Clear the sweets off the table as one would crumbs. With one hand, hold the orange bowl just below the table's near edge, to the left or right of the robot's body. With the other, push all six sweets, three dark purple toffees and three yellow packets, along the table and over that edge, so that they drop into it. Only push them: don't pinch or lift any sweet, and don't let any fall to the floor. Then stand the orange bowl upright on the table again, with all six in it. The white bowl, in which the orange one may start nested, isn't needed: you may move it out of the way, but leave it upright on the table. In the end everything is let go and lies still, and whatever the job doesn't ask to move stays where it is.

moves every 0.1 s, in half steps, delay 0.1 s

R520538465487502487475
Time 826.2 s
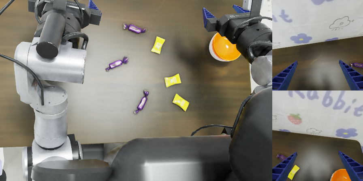C576 R604664330482558580598501521104e620660224 L495665327507558581599502490103e489661220

R541578433474504472476
R546594417470504466463e553494454
R544590417470504468474e563488456
R546592415468502468462
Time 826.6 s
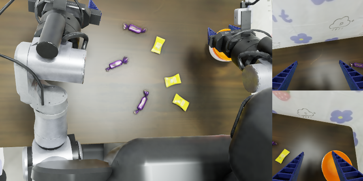C576 R612679318497572569597486519064e624660219 L495665327507558581599502490103e489661220

R544592417470504468474
R524558450481502481486
R501520482492498495500e518494497
Re518494503
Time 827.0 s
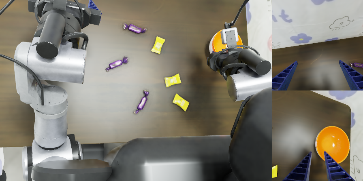C576 R619693305512582556594472520032e629658213 L495665327507558581599502490103e489661220

hold
hold
hold
R499520516
R502538530
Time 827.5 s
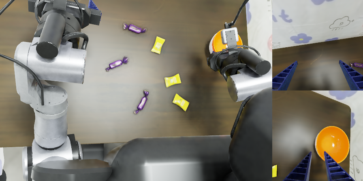C576 R619694306512582556594472521032e631658214 L495665327507558581599502490103e489661220

R502540528
R502534522e519494515
R501518514500502502467e519494511
R504506504500500500467
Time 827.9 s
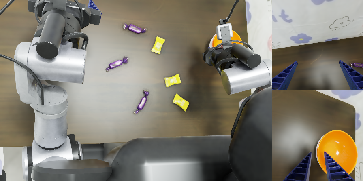C576 R619700311512582556594473520025e632658216 L495665327507558581599502490103e489661220

R500500502500500500481
hold
hold
hold
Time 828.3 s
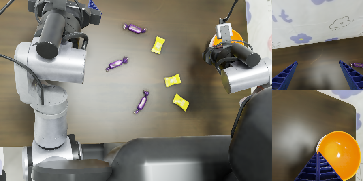C576 R619701311512582556594473520003e633657216 L495665327507558581599502490103e489661220

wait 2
R502476500512496503497
R500454500524494506497
R502444496528494506497
R502442496528494504497
R506464498516496501497
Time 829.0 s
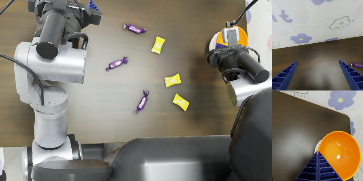C576 R619692311506572569594473520003e636656208 L495665327507558581599502490103e489661220

R504488498
R502496500
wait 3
R454498495498480498497
R409496488496462496497
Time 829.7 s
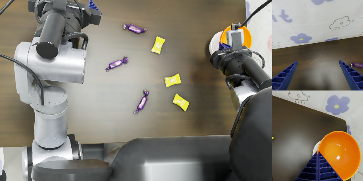C576 R618689311503570572593472523003e637654205 L495665327507558581599502490103e489661220

R385496486494454498497 Le460492497
R385498486494454498497 Le448490496
R387502488494452496497 L496520496482500497486
R385506488494450494497 L492534493467498488486
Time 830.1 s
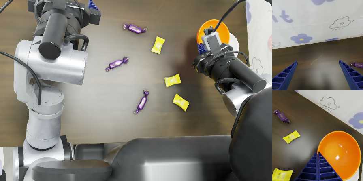C576 R596689308483573567580471552003e639654211 L496666326508561579599501489101e483659221

R386512490494450494497 L482534499461496485478e439468570
R384518492492448495497 L478534498461496487485e431460567
R388522494492448493497 L474536498461496491477
R390522496494448494497 L476538498459494489484
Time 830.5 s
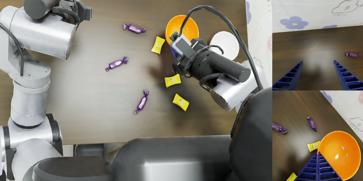C576 R572691306463576553554471579003e638655225 L494674325515579560599488491073e476654233

R386522494494448494497 L476536498459494487477
R386522496492450493497 L474534496459492487485e450448553
R384522496492448493497 L470536496459492489477e444442550
R388522496494448494497 L466538496458494493484
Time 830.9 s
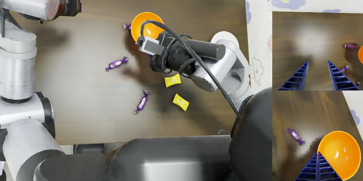C576 R549696304450580532519474595003e630653242 L493682324525591534597475496045e472647245

R392524496494450494497 L476522496474492496491
R394524497492452493497 L480504501492492501500
R428530499494468496497 L480500501498494504500e458476495
R462534501498484498497e477474539 L480498501498494504500e450470493
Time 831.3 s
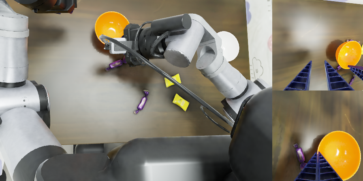C576 R527700303445583510484478596003e616648257 L492686323529593522596470500033e470642251

R488538497498494498497e502480526 L474502498498494506500
R500534502 L480504499498494504500
R502526498 L488500499498494502500
R502518498 L490500499e458470493
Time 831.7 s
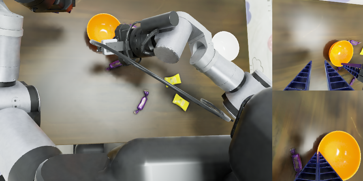C576 R524707303445584507479479595003e614645261 L490686323527594522596472502033e465639251

R498510496500498500528e505490512 L496500500e462474493
R498504496500500500528e507488513 L492504497
R502502500500500498520
hold
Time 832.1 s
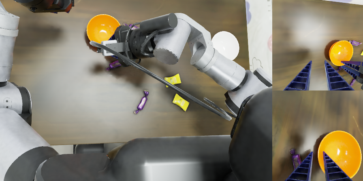C576 R524708303445583507479479595028e615644262 L489686323526594521596473503033e462637250

hold
hold
hold
R518474495 L525516488
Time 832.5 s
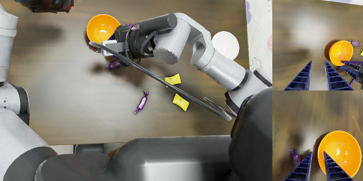C576 R524708303445584507479479595030e616644262 L489686323526594521596473503033e461637250

R537446491 L548534475
R545446491496512500500 L562540468
R545460487492524499500 L560538468e500516476
R549476485486536499500 L560538468e498512478
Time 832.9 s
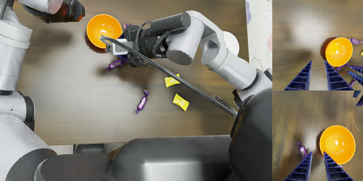C576 R531700301447584507485482597030e622643262 L498692319526594521596472505033e463641246

R551484484482544499500 L556540468
R553486484482546499500 L537522481
R553486484482546499500 L515504493
R555486484482548499500
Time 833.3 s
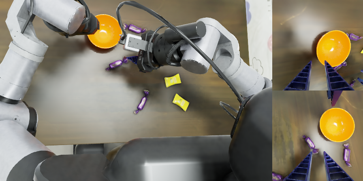C576 R542697297451586512516495599030e628646257 L507698314526594521596473504033e464643243

R555486484482548499500 Le486488501
R553486484482546499500 Le484486501
R553486486482546499500
R533492492492528499500
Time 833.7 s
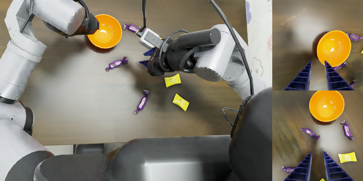C576 R553695293457589515549509586030e632648251 L507698314526594521596473504033e462642243

R512496501500508500500
hold
hold
hold
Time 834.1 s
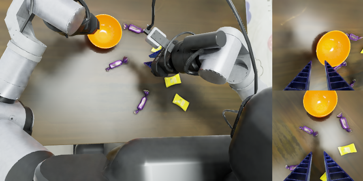C576 R556694293459590517556510582030e633649249 L507698314526594521596473504033e462642244

hold
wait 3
L507528509
L515554519
L515560515
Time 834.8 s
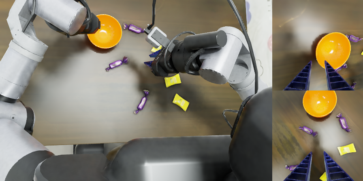C576 R556694293459590517556510582030e633649249 L508701315526594522596472503033e463643244

L511550513
L506528506500500500468
L500510500500500500468
L498502498500500500482
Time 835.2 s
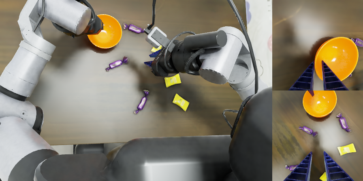C576 R556694293459590517556510582030e633649249 L511709318527594522596472503011e467644245

L498502498
hold
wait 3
L498486500
L498472500
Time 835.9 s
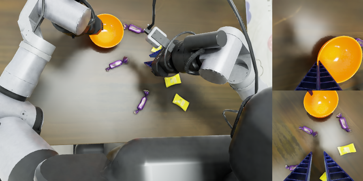C576 R556694293459590517556510582030e633649249 L510709317526594522596472503003e467644245

L500476502
L502488504
hold
hold
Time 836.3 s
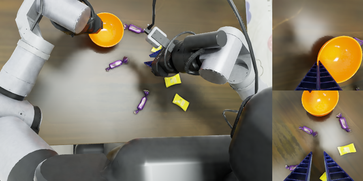C576 R556694293459590517556510582030e632649249 L510706317526594522596472503003e466644245

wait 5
R501506488490522499500 L486484473504498500498
R504512474482544499500 L470468446508494503498
R500512468480548499500 L453480421510492503498
R500512468480548499500e488506495 L450492412512492501498
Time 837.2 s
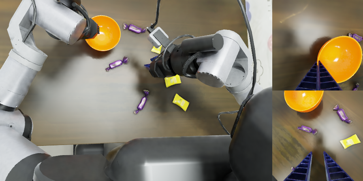C576 R557695290464591517572516567030e630651247 L506702311525593526596473505003e461644236

R500510470480550499500e496500504 L447502402512490501498
R504512470480548497500 L447502402514490501498
R502512470480548499500 L449502398512490503498
R500512468478548498500 L451502396510490503498e499468348
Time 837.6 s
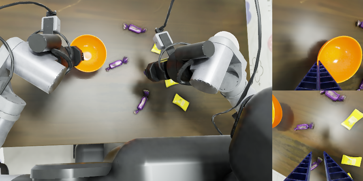C576 R558698282472595515593523528030e627653245 L493701289521590538596474510003e452640206

R502510470478550498500e496502500 L455502395508490501498e511456348
R502512470480550499500e504498504 L455502393506490500498
R506514472480548497500 L460502389504492500498
R502514468480548497500 L466502387500492500498
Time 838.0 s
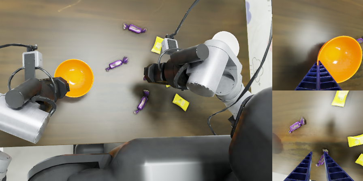C576 R559700277477597510597524492030e625654243 L486701271518588544595473513003e454631181

R502514470480550499500 L470502386498490500498
R504512468478550498500e508500497 L474502388498492500498
R504512470478550498500e514496503 L486506383494492500498
R504514472480548497500 L496508383490492499498e561414436
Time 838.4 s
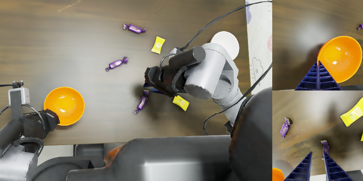C576 R559703271481598502586518453030e624656240 L480701249516588545595473518003e462612160

R504514468478548496500 L516508385488494497498e562424448
R504514468478550498500e507504484 L526510390488494497498
R504514470480550499500 L542512391486494495498
R504512470480550497500 L546514393484496495498
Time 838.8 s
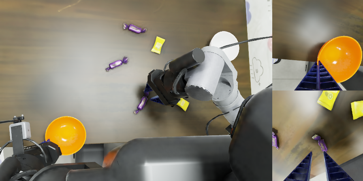C576 R561706263482598493560505420030e625656237 L485703223516591538593473524003e474596149

R499506482488528499500e512498495 L550514393484496495498
R498502496498506500500e521490516 L548514393484496497498
L538524418488496497498
L528532448492496497498
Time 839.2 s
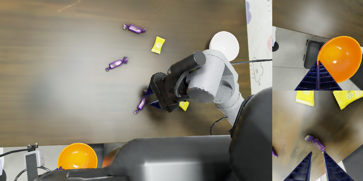C576 R561707261482598490549500413030e628656236 L493706206518594530592474527003e482588147

Re522486526 L520554473
Re530480532 L517574489
L518588495
L518592495
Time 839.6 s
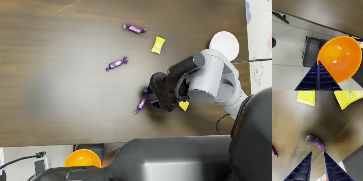C576 R561707261482598491549501413030e630654240 L497718202518594529592474529003e486597146

Re526480530 L518584501
Re533472540 L516574505
R504500502 L511546521
L504522532
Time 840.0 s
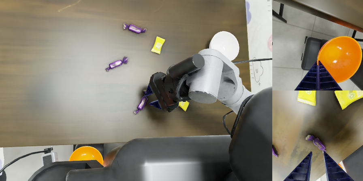C576 R561707262482598491549501413030e633652243 L500733203518594528592474529003e489612148

Re524476530 L501506544
Re527470538 L498500552
R504502502 L498498556
L498500554
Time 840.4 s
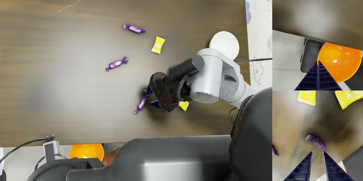C576 R561707262482598491549501413030e635649247 L500735211518594528592474530003e490619150

L500500532
Re515484519 L499500512e490506505
Re513484517 Le490498501
hold
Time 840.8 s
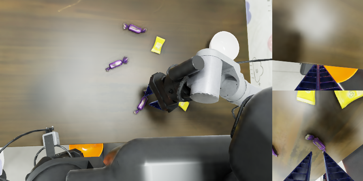C576 R561707261482598490549501413030e636648248 L499735217518594528592474530003e489623152

L504500500
hold
hold
hold
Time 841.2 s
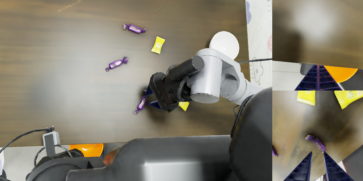C576 R561707261482598490549501413030e637647249 L499735217518594528592474529003e489623152

hold
hold
R536508507
R569516513
R563524514
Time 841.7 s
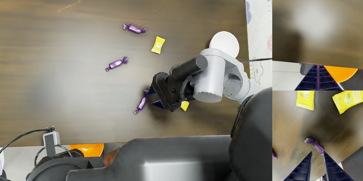C576 R565708262482598490550500413030e640646248 L499735217518594528592474529003e489623152

R537528509
R518536503
R508540501
R500530498
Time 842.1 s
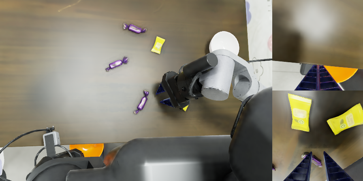C576 R573714264482598491549501413030e647644244 L499735217518594528592474529003e489623152

R498520498
R498508500
hold
hold
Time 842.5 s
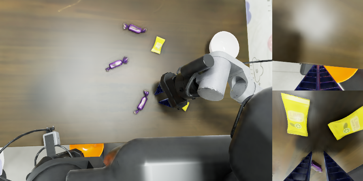C576 R573718264482598490549500413030e646645243 L499735217518594528592474529003e489623152

hold
R498502498
R498504498
R498504498
R500504498
R500504498
R500504498
R500504498
R500504498
R500504498
R500504498
R500504498
R500504498
R500504498
R500504498
R500504498
R492498497
R486494497
R467494492
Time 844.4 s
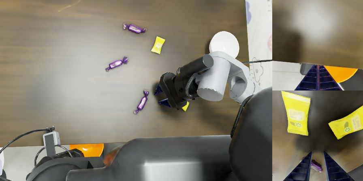C576 R571717263482598490549500413031e644646244 L499735217518594528592474529003e489623152

R452496493
R447498486
R451500485
R448500476500496500500
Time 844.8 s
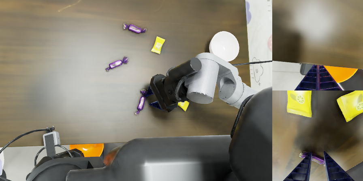C576 R563717261482598490549501413031e638649245 L499735217518594528592474529003e489623152

R448498472500494500500
R436498463500480500500
R427498457500466500500
R425500449500468500500
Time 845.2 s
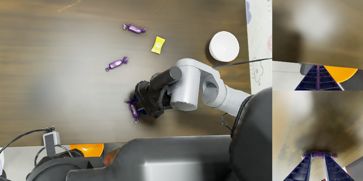C576 R550717254482598488558501418031e628652247 L499735217518594528592474529003e489623152

R430502445500474500500
R434500441494486506500
R438500442489496511500
R466502464491500507500e490500501
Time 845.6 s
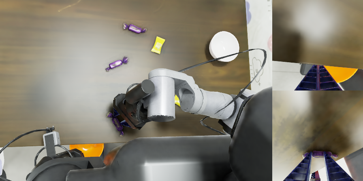C576 R535717243481597483569501428031e615653249 L499735217518594528592474529003e489623152

R493500487e499494510
R504500506
hold
hold
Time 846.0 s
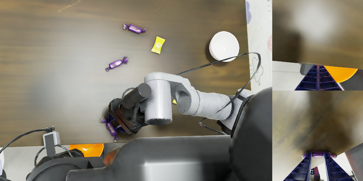C576 R533717240479596481569500428031e614654248 L499735217518594528592474529003e489623152

R479500481491504511500 L503500492
R459500461480506523500 L505500486
R455500455479506519500 L505500486
R457500461485504513500 L500502494
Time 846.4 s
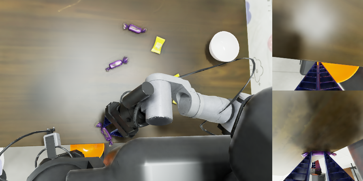C576 R527717235470591473568501426031e615655246 L500735216518594529592473529003e489622151

R458498465493500510500 Le486498501
R466502468e480498505 Le484498503
R468500470e475496510
R470500472
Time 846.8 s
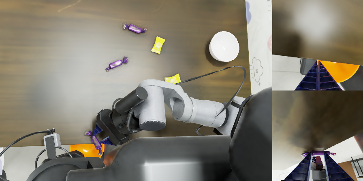C576 R519716228465588469567501425031e611656244 L500735216518594528592473529003e488621151

R479492483
R489486489
R511470509500500498500
R526456524502502496500e519482537
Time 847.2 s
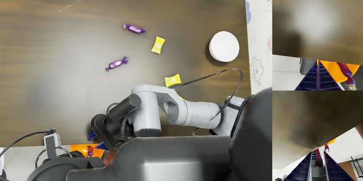C576 R516714224465588469567500426031e609655245 L500735215518594528592473529003e488621151

R557470550511504489500e535478547
R580486560517504481500
R595494571520508475500
R601494575522508475500
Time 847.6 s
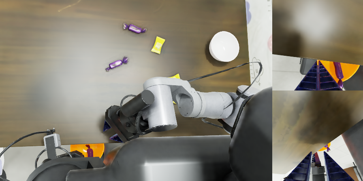C576 R533710236477595479564498423031e616651252 L500735215518594528592474529003e487621151

R605494578522508473500
R605494576522508473500 Le488498501
R607492572524508474500 Le488498501
R612494566522508471500e545456539
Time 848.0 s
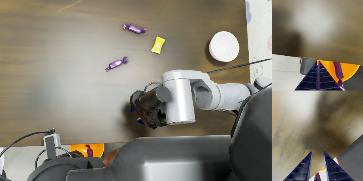C576 R553709249494600493559498419031e624646257 L500735215518594528592474529003e487621152

R617494550522506471500e550454536
R623492541522506471500
R623492513520506473493
R622492499520506475493
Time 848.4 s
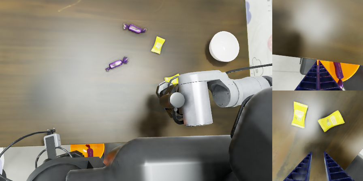C576 R578708260515598509553500415030e634639262 L500735215518594528592473529003e486621152

R571496489509502487500e534478502
R519498491e509484511
hold
hold
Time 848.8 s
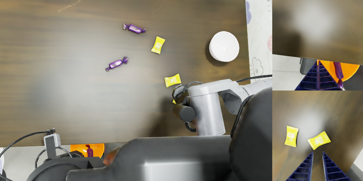C576 R590707259523596515552501414024e639636263 L500735215518594528592474529003e486621152

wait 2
R523504514500500478500
R546508527501500454500
R555512546504498478500e484432561
R560516552503498510500
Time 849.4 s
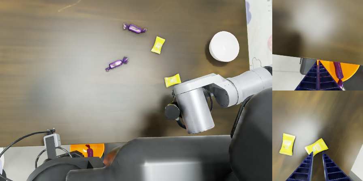C576 R595709261538592514551492414024e634631269 L500735215518594528592474529003e486621152

R552520534500500524500
R527526516500500528500
R512534501499500516500
R504538496
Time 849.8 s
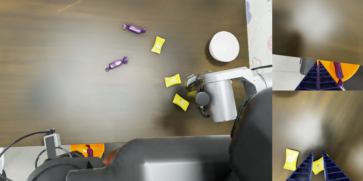C576 R604713268524596515552500415024e649621267 L500735215518594528592474529003e486621152

R487526489
R479510483
R471502478
R467502478498500504500
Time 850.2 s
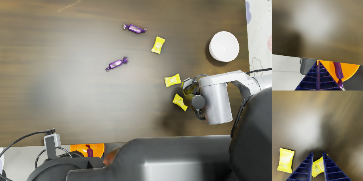C576 R601717266523596515552500414024e648624266 L500735215518594528592474529003e486621152

R464500475495500508500
R461500477493500512500
R454498473493508514500
R450498470493516514500
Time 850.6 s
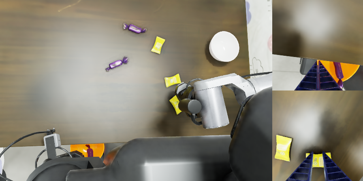C576 R594718261518598511551500414024e645627266 L500735215518594528592474529003e486621152

R444498468493522514500
R442498470493526514500
R432498469495528516500
R424500471495530518500e480546473
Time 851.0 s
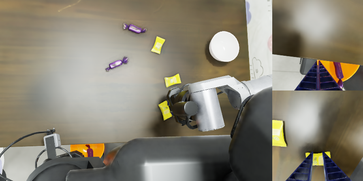C576 R583717254509599504535500406024e642632264 L500735215518594528592474529003e486621152

R416500474495522520500e478546470
R413500478494518522500
R409500482494506524500
R411500484494496524500
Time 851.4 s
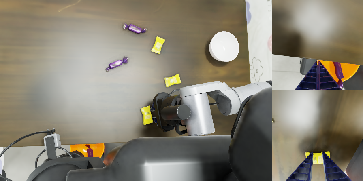C576 R565717249495600499521500402024e637639260 L500735215518594528592474529003e486621152

R411500486494484522500
R413500486494476522500e462522493
R421500486495470518500e460520495
R429500481493470516500
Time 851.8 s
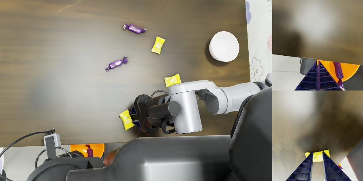C576 R547717245480598493535500406024e630643259 L500735215518594528592474529003e486621152

R433498481493468516500
R439500482493468514500
R465502491497482508500
R490502499
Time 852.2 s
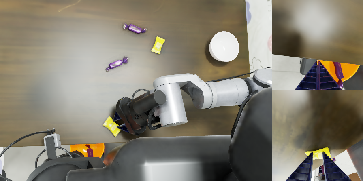C576 R535717240472594482555500416024e622644261 L500735215518594528592474529003e486621152

hold
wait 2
R477502486494486506500 L496500506
R452500471489472513500 L491500511
R444500466489482515500 L491500507
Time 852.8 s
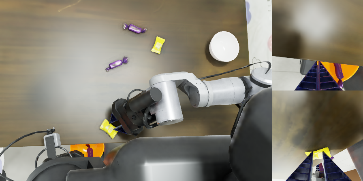C576 R531717238470593477562500422024e619644262 L500735216518594528592473529003e486621152

R449502462489494513500 L496500502
R457502459491498507500
R462502463494498504500
R466502468
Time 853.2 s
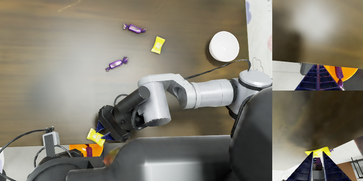C576 R520716231465588469567501426024e613646260 L499735217518594528592473529003e485622152

R470502470
R474502472
R478500476
R498478496
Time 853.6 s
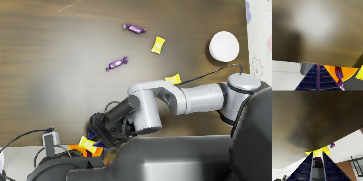C576 R514716225464588469567501426024e607647258 L499735217518594528592474529003e485622152

R515458513
R538462537504500496500
R555474546506498494500
R578486564511498493500
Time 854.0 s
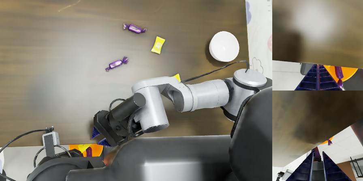C576 R520711229467589470568500426024e611645261 L499735217518594528592474529003e485622152

R593490577513496491500
R601494581513496489500
R599492581513496489500e570470509
R601492579511496489500e568472503
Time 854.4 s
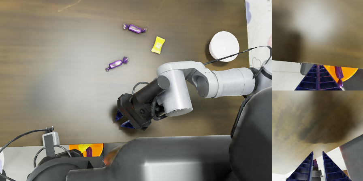C576 R542709246476595478570502429024e627637267 L499735217518594528592474529003e485622152

R599492579511496489500
R601494581513496487500
R601494581513496489500
R603494581513496489500
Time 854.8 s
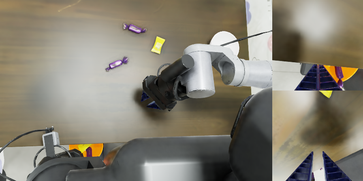C576 R561709261484597484573501431024e638630267 L499735217518594528592474529003e485622152

R601492581513498489500e553470486
R599492581513498489500e547474483
R603496581511498487500
R561498548507500492500
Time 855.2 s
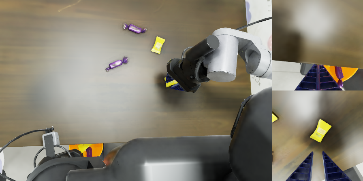C576 R582708277493599493575501434024e649623265 L499735217518594528592474529003e485622152

R517498517
hold
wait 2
R495506536
R495514570
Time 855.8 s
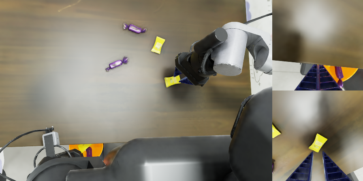C576 R587708283495600495575500434024e650621266 L499735217518594528592474529003e485622152

R497520574
R498524556
R498534528
R499542510
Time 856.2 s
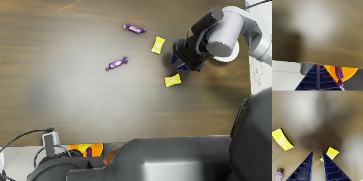C576 R587712294494600495575501434024e646622268 L499735217518594528592474529003e485622152

R505534484
R508516470
R509504457
R510502449e524514474
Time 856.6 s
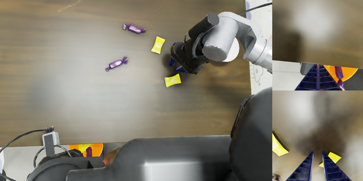C576 R588717291495600495575501433024e646625267 L499735217518594528592474529003e485622152

R502502442e520516471
R496500446
R485498451
R477500450
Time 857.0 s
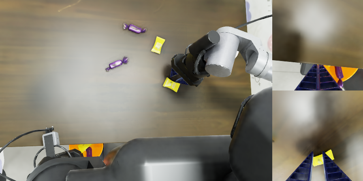C576 R588717281495600496574501433024e650627262 L499735217518594528592474529003e485622152

R460500443498508500500
R448500436498520500500
R439500432498528502500
R435500431498534502500
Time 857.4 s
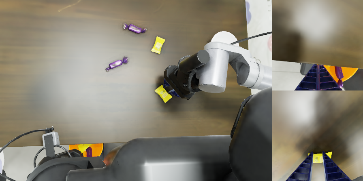C576 R579717270494600496566501425024e647632260 L499735217518594528592474529003e485622152

R430500435498530500500e454560471
R426500441498526500500e444560472
R419498448498520504500
R421498452498512506500
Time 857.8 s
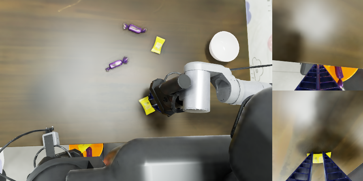C576 R565717259493600497548501412024e637643256 L499735217518594528592474529003e485622152

R421500454495500510500
R421502456493492512500
R421502456489484515500
R421500456486478521500
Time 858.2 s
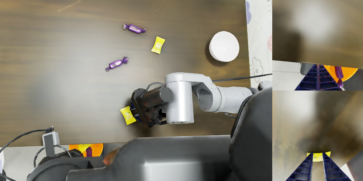C576 R548717249485599492549501413024e626648254 L499735217518594528592474529003e485622152

R431502461486480521500
R437502459487480517500e469514488
R466502476491488509500e479510488
R488500493
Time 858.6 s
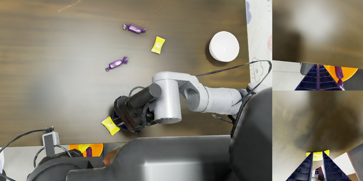C576 R533717240473594480562501421024e620650253 L499735217518594528592474529003e485622152

hold
hold
hold
R477500482494494506500
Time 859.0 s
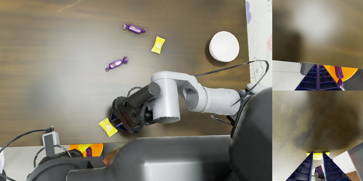C576 R533717241473594480561501421024e619651252 L499735217518594528592474529003e485622152

R454500465489486513500
R445500458489490515500
R451502456489496511500
R459500457491498507500
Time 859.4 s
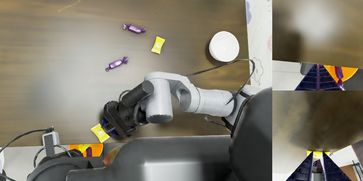C576 R523717233466589471566501425024e614652251 L499735217518594528592474529003e485622152

R464500463496498504500
R466502468
R468502468
R474500472e475496506
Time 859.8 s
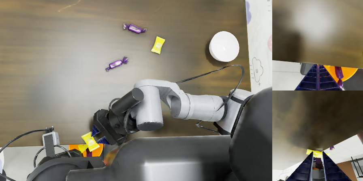C576 R516717227465588469567501426024e609653249 L499735217518594528592474529003e485622152

R478498476e479494511
R498476500
R517456517
R533464546504498498500
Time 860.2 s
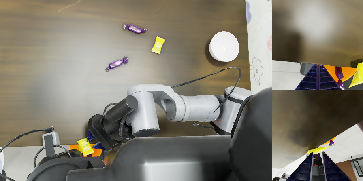C576 R515714225465588469567500426024e607652251 L499735217518594528592474529003e485622152

R542478563506496496500
R556490590511496493500
R565492605511494491500
R570496613513494489500
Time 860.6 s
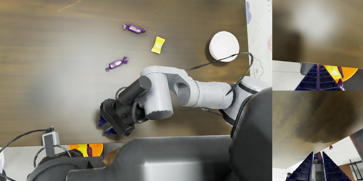C576 R525709239469591471569501428024e614648258 L499735217518594528592474529003e485622152

R572496615513496489500
R572496613511496489500
R570496613511496489500
R570496613513496491500
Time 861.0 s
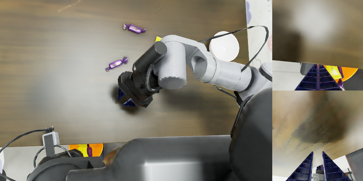C576 R540709262478595478573501431024e621640266 L499735217518594528592474529003e485622152

R572496613513494491500
R574496613511494489500
R572496613511496489500e507474519
R572496613513496489500e503478514
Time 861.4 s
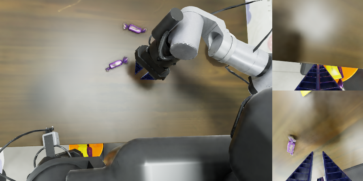C576 R555708285485598485576501435024e625633271 L499735217518594528592474529003e485622152

R572496611511498489500
R574496613511498489500
R574496611511496489500
R544496565507498492500
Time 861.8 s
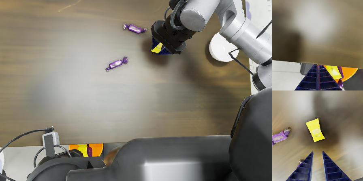C576 R572708310494600493579500439024e625627275 L499735217518594528592474529003e485622152

R513496521
hold
hold
R534508500
R570516501
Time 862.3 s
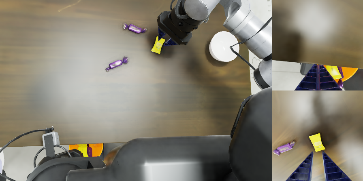C576 R574707313495600494579500439024e625625276 L499735217518594528592474529003e485622152

R574524499
R550526498
R522536498
R508544501
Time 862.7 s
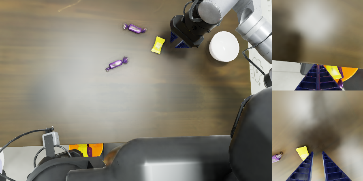C576 R587713313495600494579500439024e631627273 L499735217518594528592474529003e485622152

R486530503
R474514506
R455502511
R451500511
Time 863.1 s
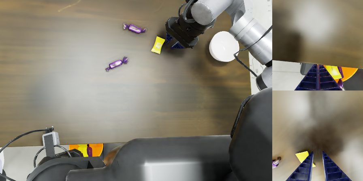C576 R582717314495600494579500439024e627628274 L499735217518594528592474529003e485622152

R447500506
R450500500e460510501
R455500483e478516492
R458500467
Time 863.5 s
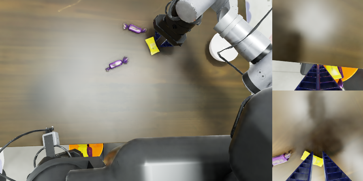C576 R572717314496600494579500439024e618629275 L499735217518594528592474529003e485622152

R463500457500484502500
R461500453500468502500
R460500443500464500500
R459500433500462500500
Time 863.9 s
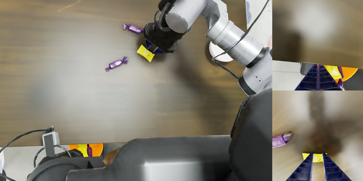C576 R564717306496600494586501450024e617632273 L499735217518594528592474529003e485622152

R459500421500470500500
R464500415500482500500
R466502411500492500500
R468502410
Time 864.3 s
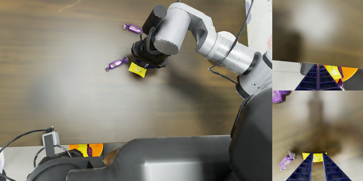C576 R556717290497600493594500465024e616635271 L499735217518594528592474529003e485622152

R466500407498506502500
R464500409496512502500
R464500411492514503500
R462498411489516507500
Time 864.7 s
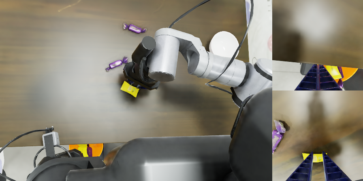C576 R549717272496600491591500458024e616640266 L499735217518594528592474529003e485622152

R462500413487522509500
R458500413483524511500
R452500416481524513500
R449498422483524513500
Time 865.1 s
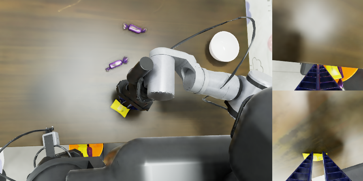C576 R541717255487598482582500443024e615647259 L499735217518594528592474529003e485622152

R453498433485524513500
R456498439485522513500
R474498464491510507500e503508486
R491498487e500498502
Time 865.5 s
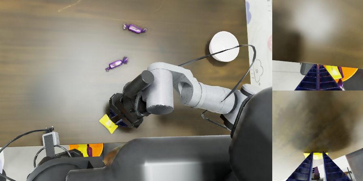C576 R532717241475594475572500431024e615652252 L499735217518594528592474529003e485622152

hold
hold
hold
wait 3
R481500479496508506500 L493500485
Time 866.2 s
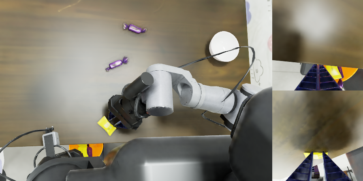C576 R532717241475594475572501431024e615652251 L499735217518594528592474529003e485621152

R463500459491516509500 L486500471
R453500449487510511500 L488502475
R449498450489504511500 L495502490
R457502459493502508500
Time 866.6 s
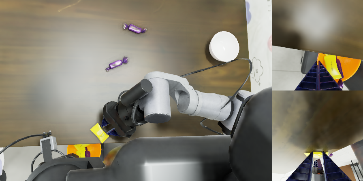C576 R524717234467590471567501426024e614654248 L498735213518594528592473529003e483619151

R462502463496500504500e476502498
R468502470e475498506
R470500474
R472500474
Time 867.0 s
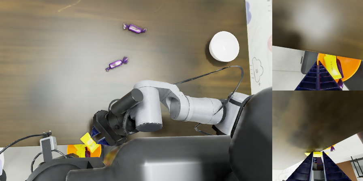C576 R517717227465588469567500426024e609655246 L497735213518594528592473529003e483619151

R472500474
R489484489
R506468504e506488526
R516464529506492500500e507476549
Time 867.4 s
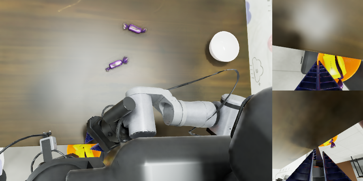C576 R513714223465588469567500426024e605654246 L497735213518594528592473529003e483619151

R521470546514482499500
R524482564524470496500
R525492578530460494500
R526496584532458494500
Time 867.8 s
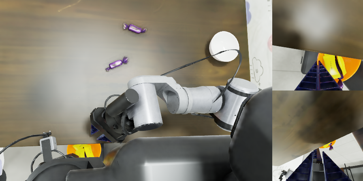C576 R519710235473593476581508442024e605647258 L497735213518594528592473529003e483619151

R526496584532458494500
R528496584533458492500
R530498584533458492500e489450547
R528498584531458492506e493450544
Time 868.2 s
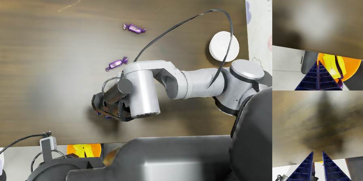C576 R523709250481598490594515470024e602640266 L497735213518594528592473529003e483619151

R530498584533458492506
R528498582533458492500
R528498582533456492500
R528496584532456494500
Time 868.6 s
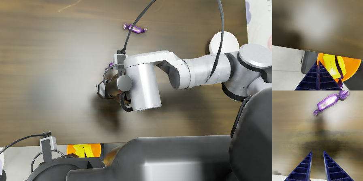C576 R529708267487599508599513504029e602631274 L497735213518594528592473529003e483619151

R528496582532458494500
R528496580532458494500
R526494580532456494500
R517496547518476495500
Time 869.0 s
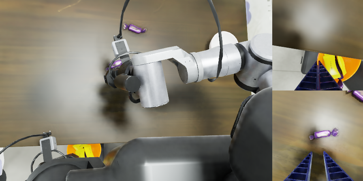C576 R535707284485595526593504538029e605625278 L497735213518594528592473529003e483619151

R505500510504494498500
hold
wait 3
R486508531
R471516564
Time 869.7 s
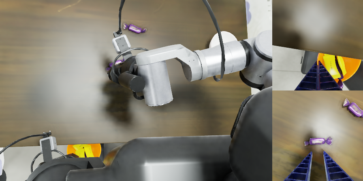C576 R536708288485594530590501544029e606623279 L497735213518594528592473529003e483619151

R473518572
R478522557
R488534531
R497542512
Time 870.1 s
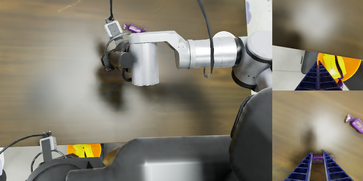C576 R531712300484594530590501545029e602623278 L497735213518594528592473529003e483619151

R507532492
R509516483
R512504473498500498500
R518502467496500496500
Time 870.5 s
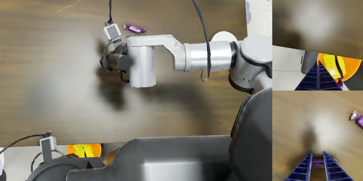C576 R532717298485594530590501544029e601625277 L497735213518594528592473529003e483619151

R518500465492500495500
R518500465488502495500
R521500461488512495500
R521498457486520495500e507516490
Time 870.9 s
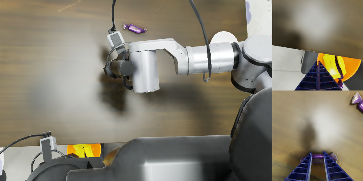C576 R536717291489596524591500542029e603626277 L497735213518594528592473529003e483619151

R519498455484524495500
R515498457484526497500
R511498457486526497500
R511498459486528497500
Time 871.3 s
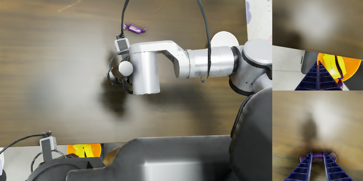C576 R540717282496599516597500526029e604629275 L497735213518594528592473529003e483619151

R507498454484530499500
R505498450482532499500
R504498448482534501500
R502498448484534501500
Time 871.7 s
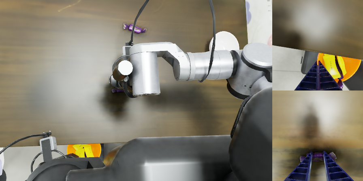C576 R542717273500600505600500503029e605632273 L497735213518594528592473529003e483619151

R500500448486536501500
R496498448486536503500
R494498447486536505500
R492498447486536505500
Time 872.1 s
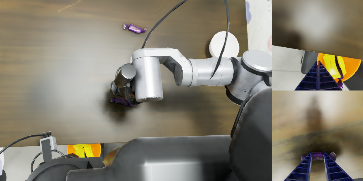C576 R542717262498600494597501476029e607636270 L497735213518594528592473529003e483619151

R486500447486534505500
R480500448485534507500
R476498448483534509500
R474498448483534511500
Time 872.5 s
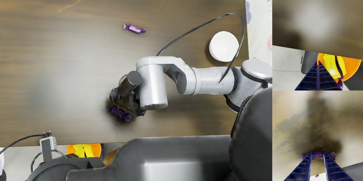C576 R538717249490598483586500450029e611642264 L497735213518594528592473529003e483619151

R467498450483532513500
R465498449481532515500
R480498473489520509500
R496500494498506502500
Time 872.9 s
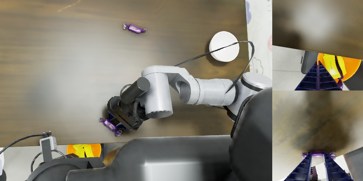C576 R532717240478595476575501434029e614647259 L497735213518594528592473529003e483619151

hold
hold
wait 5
R481500479491510507500 L510500495
R465500457485522513500 L521500489
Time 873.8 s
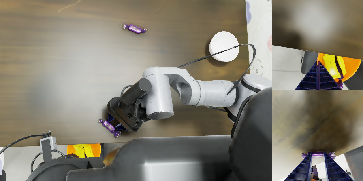C576 R531717240476594476573501432029e615648257 L497735213518594528592474529003e484619151

R459500449485516515500 L519500489
R455498453487506515500 L508498497
R461500461491500507500
R468502466
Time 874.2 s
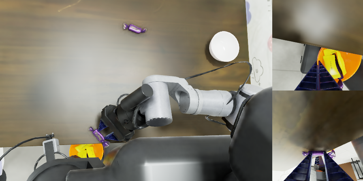C576 R523716231465589470567501425029e615652252 L499735212518594528592474529003e486619151

R470502468
R474502470
R480500475
R483498479
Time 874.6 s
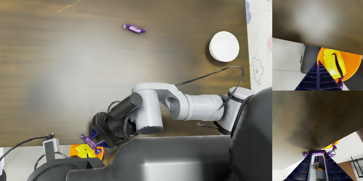C576 R516716225465588469567501426029e609653250 L500735212518594528592474529003e486618151

R502478498e500488522
R517458515502498500500e515480537
R527466548510490497500
R528480564516484495500
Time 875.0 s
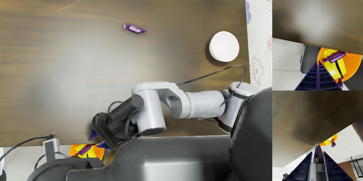C576 R518711227466589470568501427029e609650254 L500735212518594528592474529003e486618151

R533492597525480492500
R540494611529474488500
R541496623531474486500
R542498621529474486500
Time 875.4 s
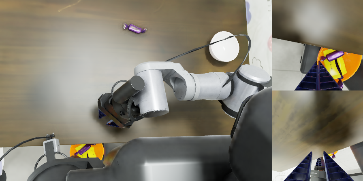C576 R525709246477595481580508440029e608642264 L500735212518594528592474529003e486618151

R544498621529474486500
R544498621531474486500
R544496621531474486500
R544498621531474484500
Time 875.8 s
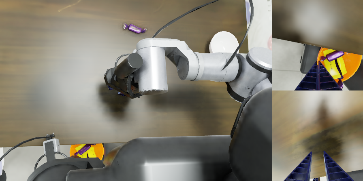C576 R534708274489599502592511462029e608632273 L500735212518594528592474529003e486618151

R546498621531474484500
R546498619531472486500
R546498619531472486500e509480511
R544498619529474486500e509486509
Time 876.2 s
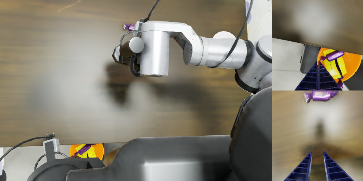C576 R542708296496598521598508482029e608626278 L500735212518594528592474529003e486618151

R544498617529476486500
R546498621531474486500
R527500566517484491500
R513500519
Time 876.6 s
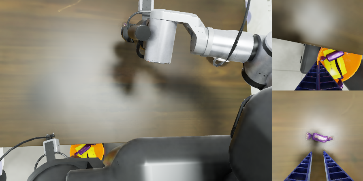C576 R550707319499592540600501501029e610622279 L500735212518594528592474529003e486618151

hold
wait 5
R500508534
R497516570
R500516582
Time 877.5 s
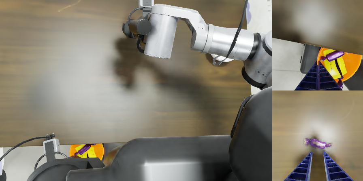C576 R550708324499592540600500503029e609622279 L500735212518594528592474529003e486618151

R501518574
R503530544
R503540520
R502536496
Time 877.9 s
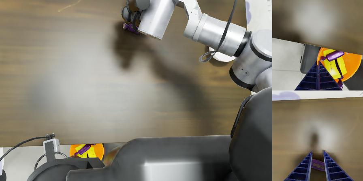C576 R550713336499591541600501502029e601622279 L500735212518594528592474529003e486618151

R505524488
R504510476
R502504466
R503502460490500499500
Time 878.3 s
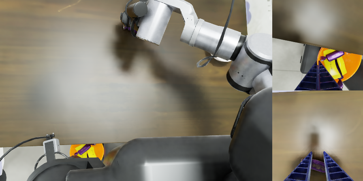C576 R550717333499591541600500501029e601625277 L500735212518594528592474529003e486618151

R501502460480500499500
R501498462478502500500
R501498460480502501500
R502498450480502501500
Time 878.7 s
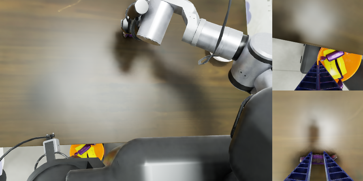C576 R550718324500596528600500501029e602624278 L500735212518594528592474529003e486618151

R500496442480502501500
R499498432480504501500
R499498428478504500500
R500500420476506500500
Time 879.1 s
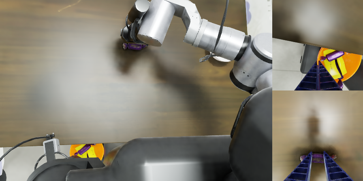C576 R550717312500599514600500500029e604625278 L500735212518594528592474529003e486618151

R500500416478508500500
R496500410478510502500
R494498409478512502500
R492498409478516502500
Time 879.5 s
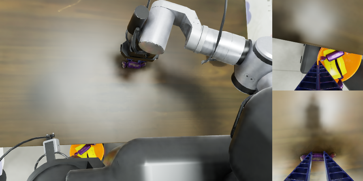C576 R550717294500600497600500493029e607628276 L500735212518594528592474529003e486618151

R490498407480518503500
R488500407482522505500
R484500407482524505500e524538472
R480498410484528505500e522542467
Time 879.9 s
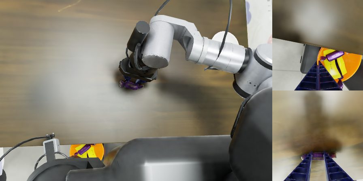C576 R548717275496599483598500478029e611633273 L500735212518594528592474529003e486618151

R474498410486532505500
R470498412488532505500
R466498415492534505500
R461500421491534507500
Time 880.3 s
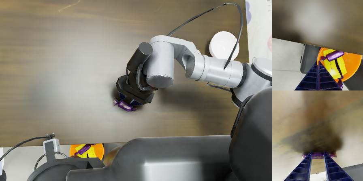C576 R542717257488596476589500455029e615640266 L500735212518594528592474529003e486618151

R461500423491532507500
R461500433491530507500
R456496437489526507500
R476498464494514504500
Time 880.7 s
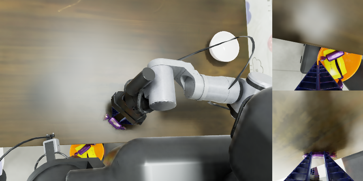C576 R534717243478594474576500435029e617647259 L500735212518594528592474529003e486618151

R493498487
hold
hold
R481502481496510506500 L502500494
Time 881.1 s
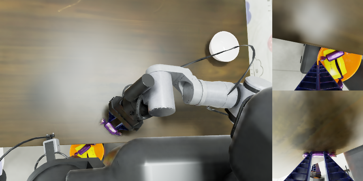C576 R532717240476593473574500432029e617649256 L500735212518594528592474529003e486618151

R463502459491520509500 L503500488
R454498447489514511500 L503500490
R451496450489504513500 L500502494
R459500461491502507500
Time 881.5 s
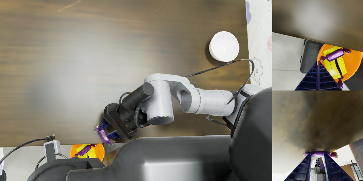C576 R525716233467590471567501426029e616652251 L500735211518594528592473529003e486617150

R468502468
R468500470
R470502470
R481494479e481496509
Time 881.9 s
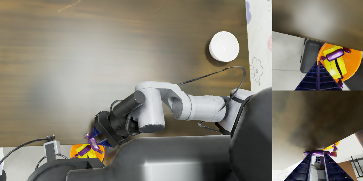C576 R518716226464588469566501425029e611653249 L500735210518594528592474529003e486617150

R491486489e491490517
R511470513502498500500
R528456526504498498500
R556462556511496493500
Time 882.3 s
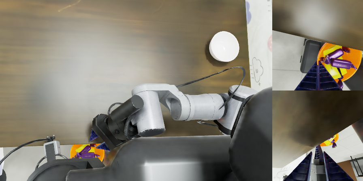C576 R518712225465589469567500426029e610652252 L500735210518594528592474529003e486617150

R573474569513494487500
R588482586517496483500
R590480589517494485500
R594480591517494485500
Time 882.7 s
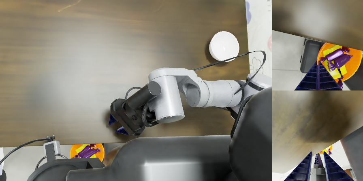C576 R534707240476594477569500428029e619646259 L500735210518594528592474529003e486617150

R594482591517494483500
R594482589519494483500
R594480589519494483500
R555486552511496491500
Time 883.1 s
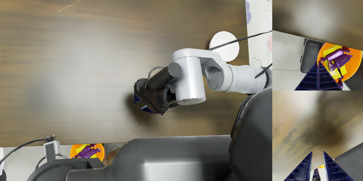C576 R554704258488599488573500431029e629638266 L500735210518594528592474529003e486617150

R513494517
hold
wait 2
L502500476
L501502452
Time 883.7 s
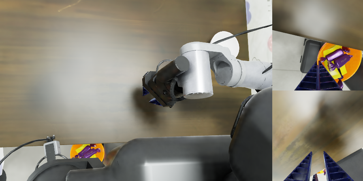C576 R559703263491599491573501432029e632635267 L500735210518594529592473529003e486617150

L500492444
L497478460
L493446483
L490422495
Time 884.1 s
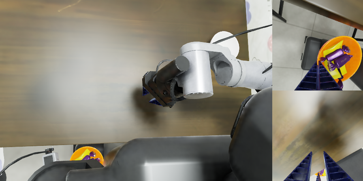C576 R559703263491599491573501432029e632635267 L500732201518594528592473529003e484609148

L486408503
L484406501
L484414505
L481424507
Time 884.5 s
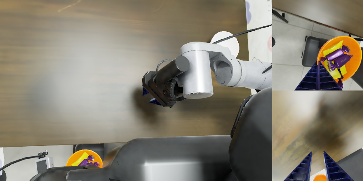C576 R559703263491599491573501432029e632635267 L497714201518594528592473529003e481593147

L474450524500498500498
L467474538500496500498
L451490565502494502498
L440498580502492502498
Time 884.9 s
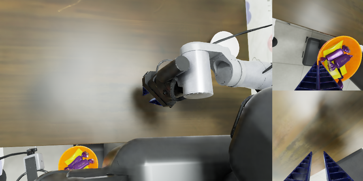C576 R559703263491599491573501432029e632635267 L492705206518594528591473533003e476587149

L438498590502492502498
L440498588502490502498
L442500588502488502498
L444502584502488502498
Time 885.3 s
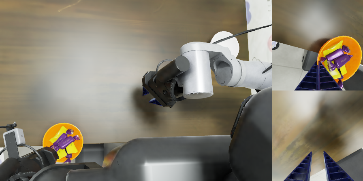C576 R559703263491599491573501432029e632635267 L480705223516594529588473540003e467598153

L453502577502488502498
L459504567500488502498
L475514540500492500498
L489524519e505536508
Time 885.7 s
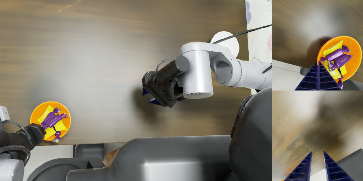C576 R559703263491599491573501432029e632635267 L471706237512594531584474547003e459608160

L498518502e512524499
L500504502
hold
hold
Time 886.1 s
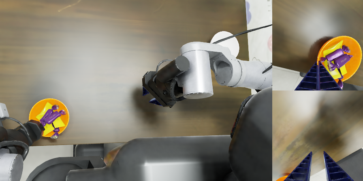C576 R559703263491599491573501432029e632635267 L471709239513594531584473548003e460612161

hold
L494500498500500502515
L490500495500500502515
L491484489500500500512
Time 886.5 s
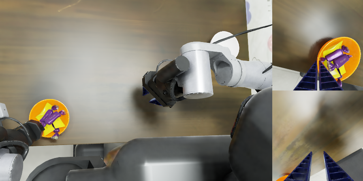C576 R559703263491599491573501432029e632635267 L470709239512594531584474548011e460612160

L491470485
L493458489
L492454493
L495458518500500502523
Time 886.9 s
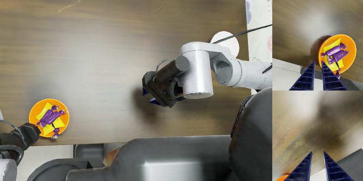C576 R559703263491599491573501432029e632635267 L469703237513594531583473548018e459606159

L495464540500500502523
L500476534502502500512
L499492512
hold
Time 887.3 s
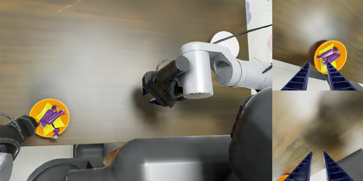C576 R559703263491599491573501432029e632635267 L468697242512594531583473548040e456605161

hold
hold
hold
hold
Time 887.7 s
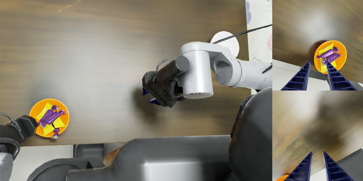C576 R559703263491599491573501432029e632635267 L468697242512594531583473548040e456605162

hold
hold
hold
hold
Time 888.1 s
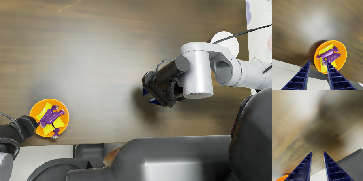C576 R559703263491599491573501432029e632635267 L468697242512594531584473548040e456605162

hold
hold
hold
hold
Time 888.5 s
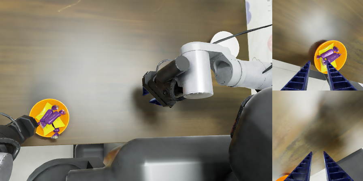C576 R559703263491599491573501432029e632635267 L468697242512594531584473548040e456605162

done
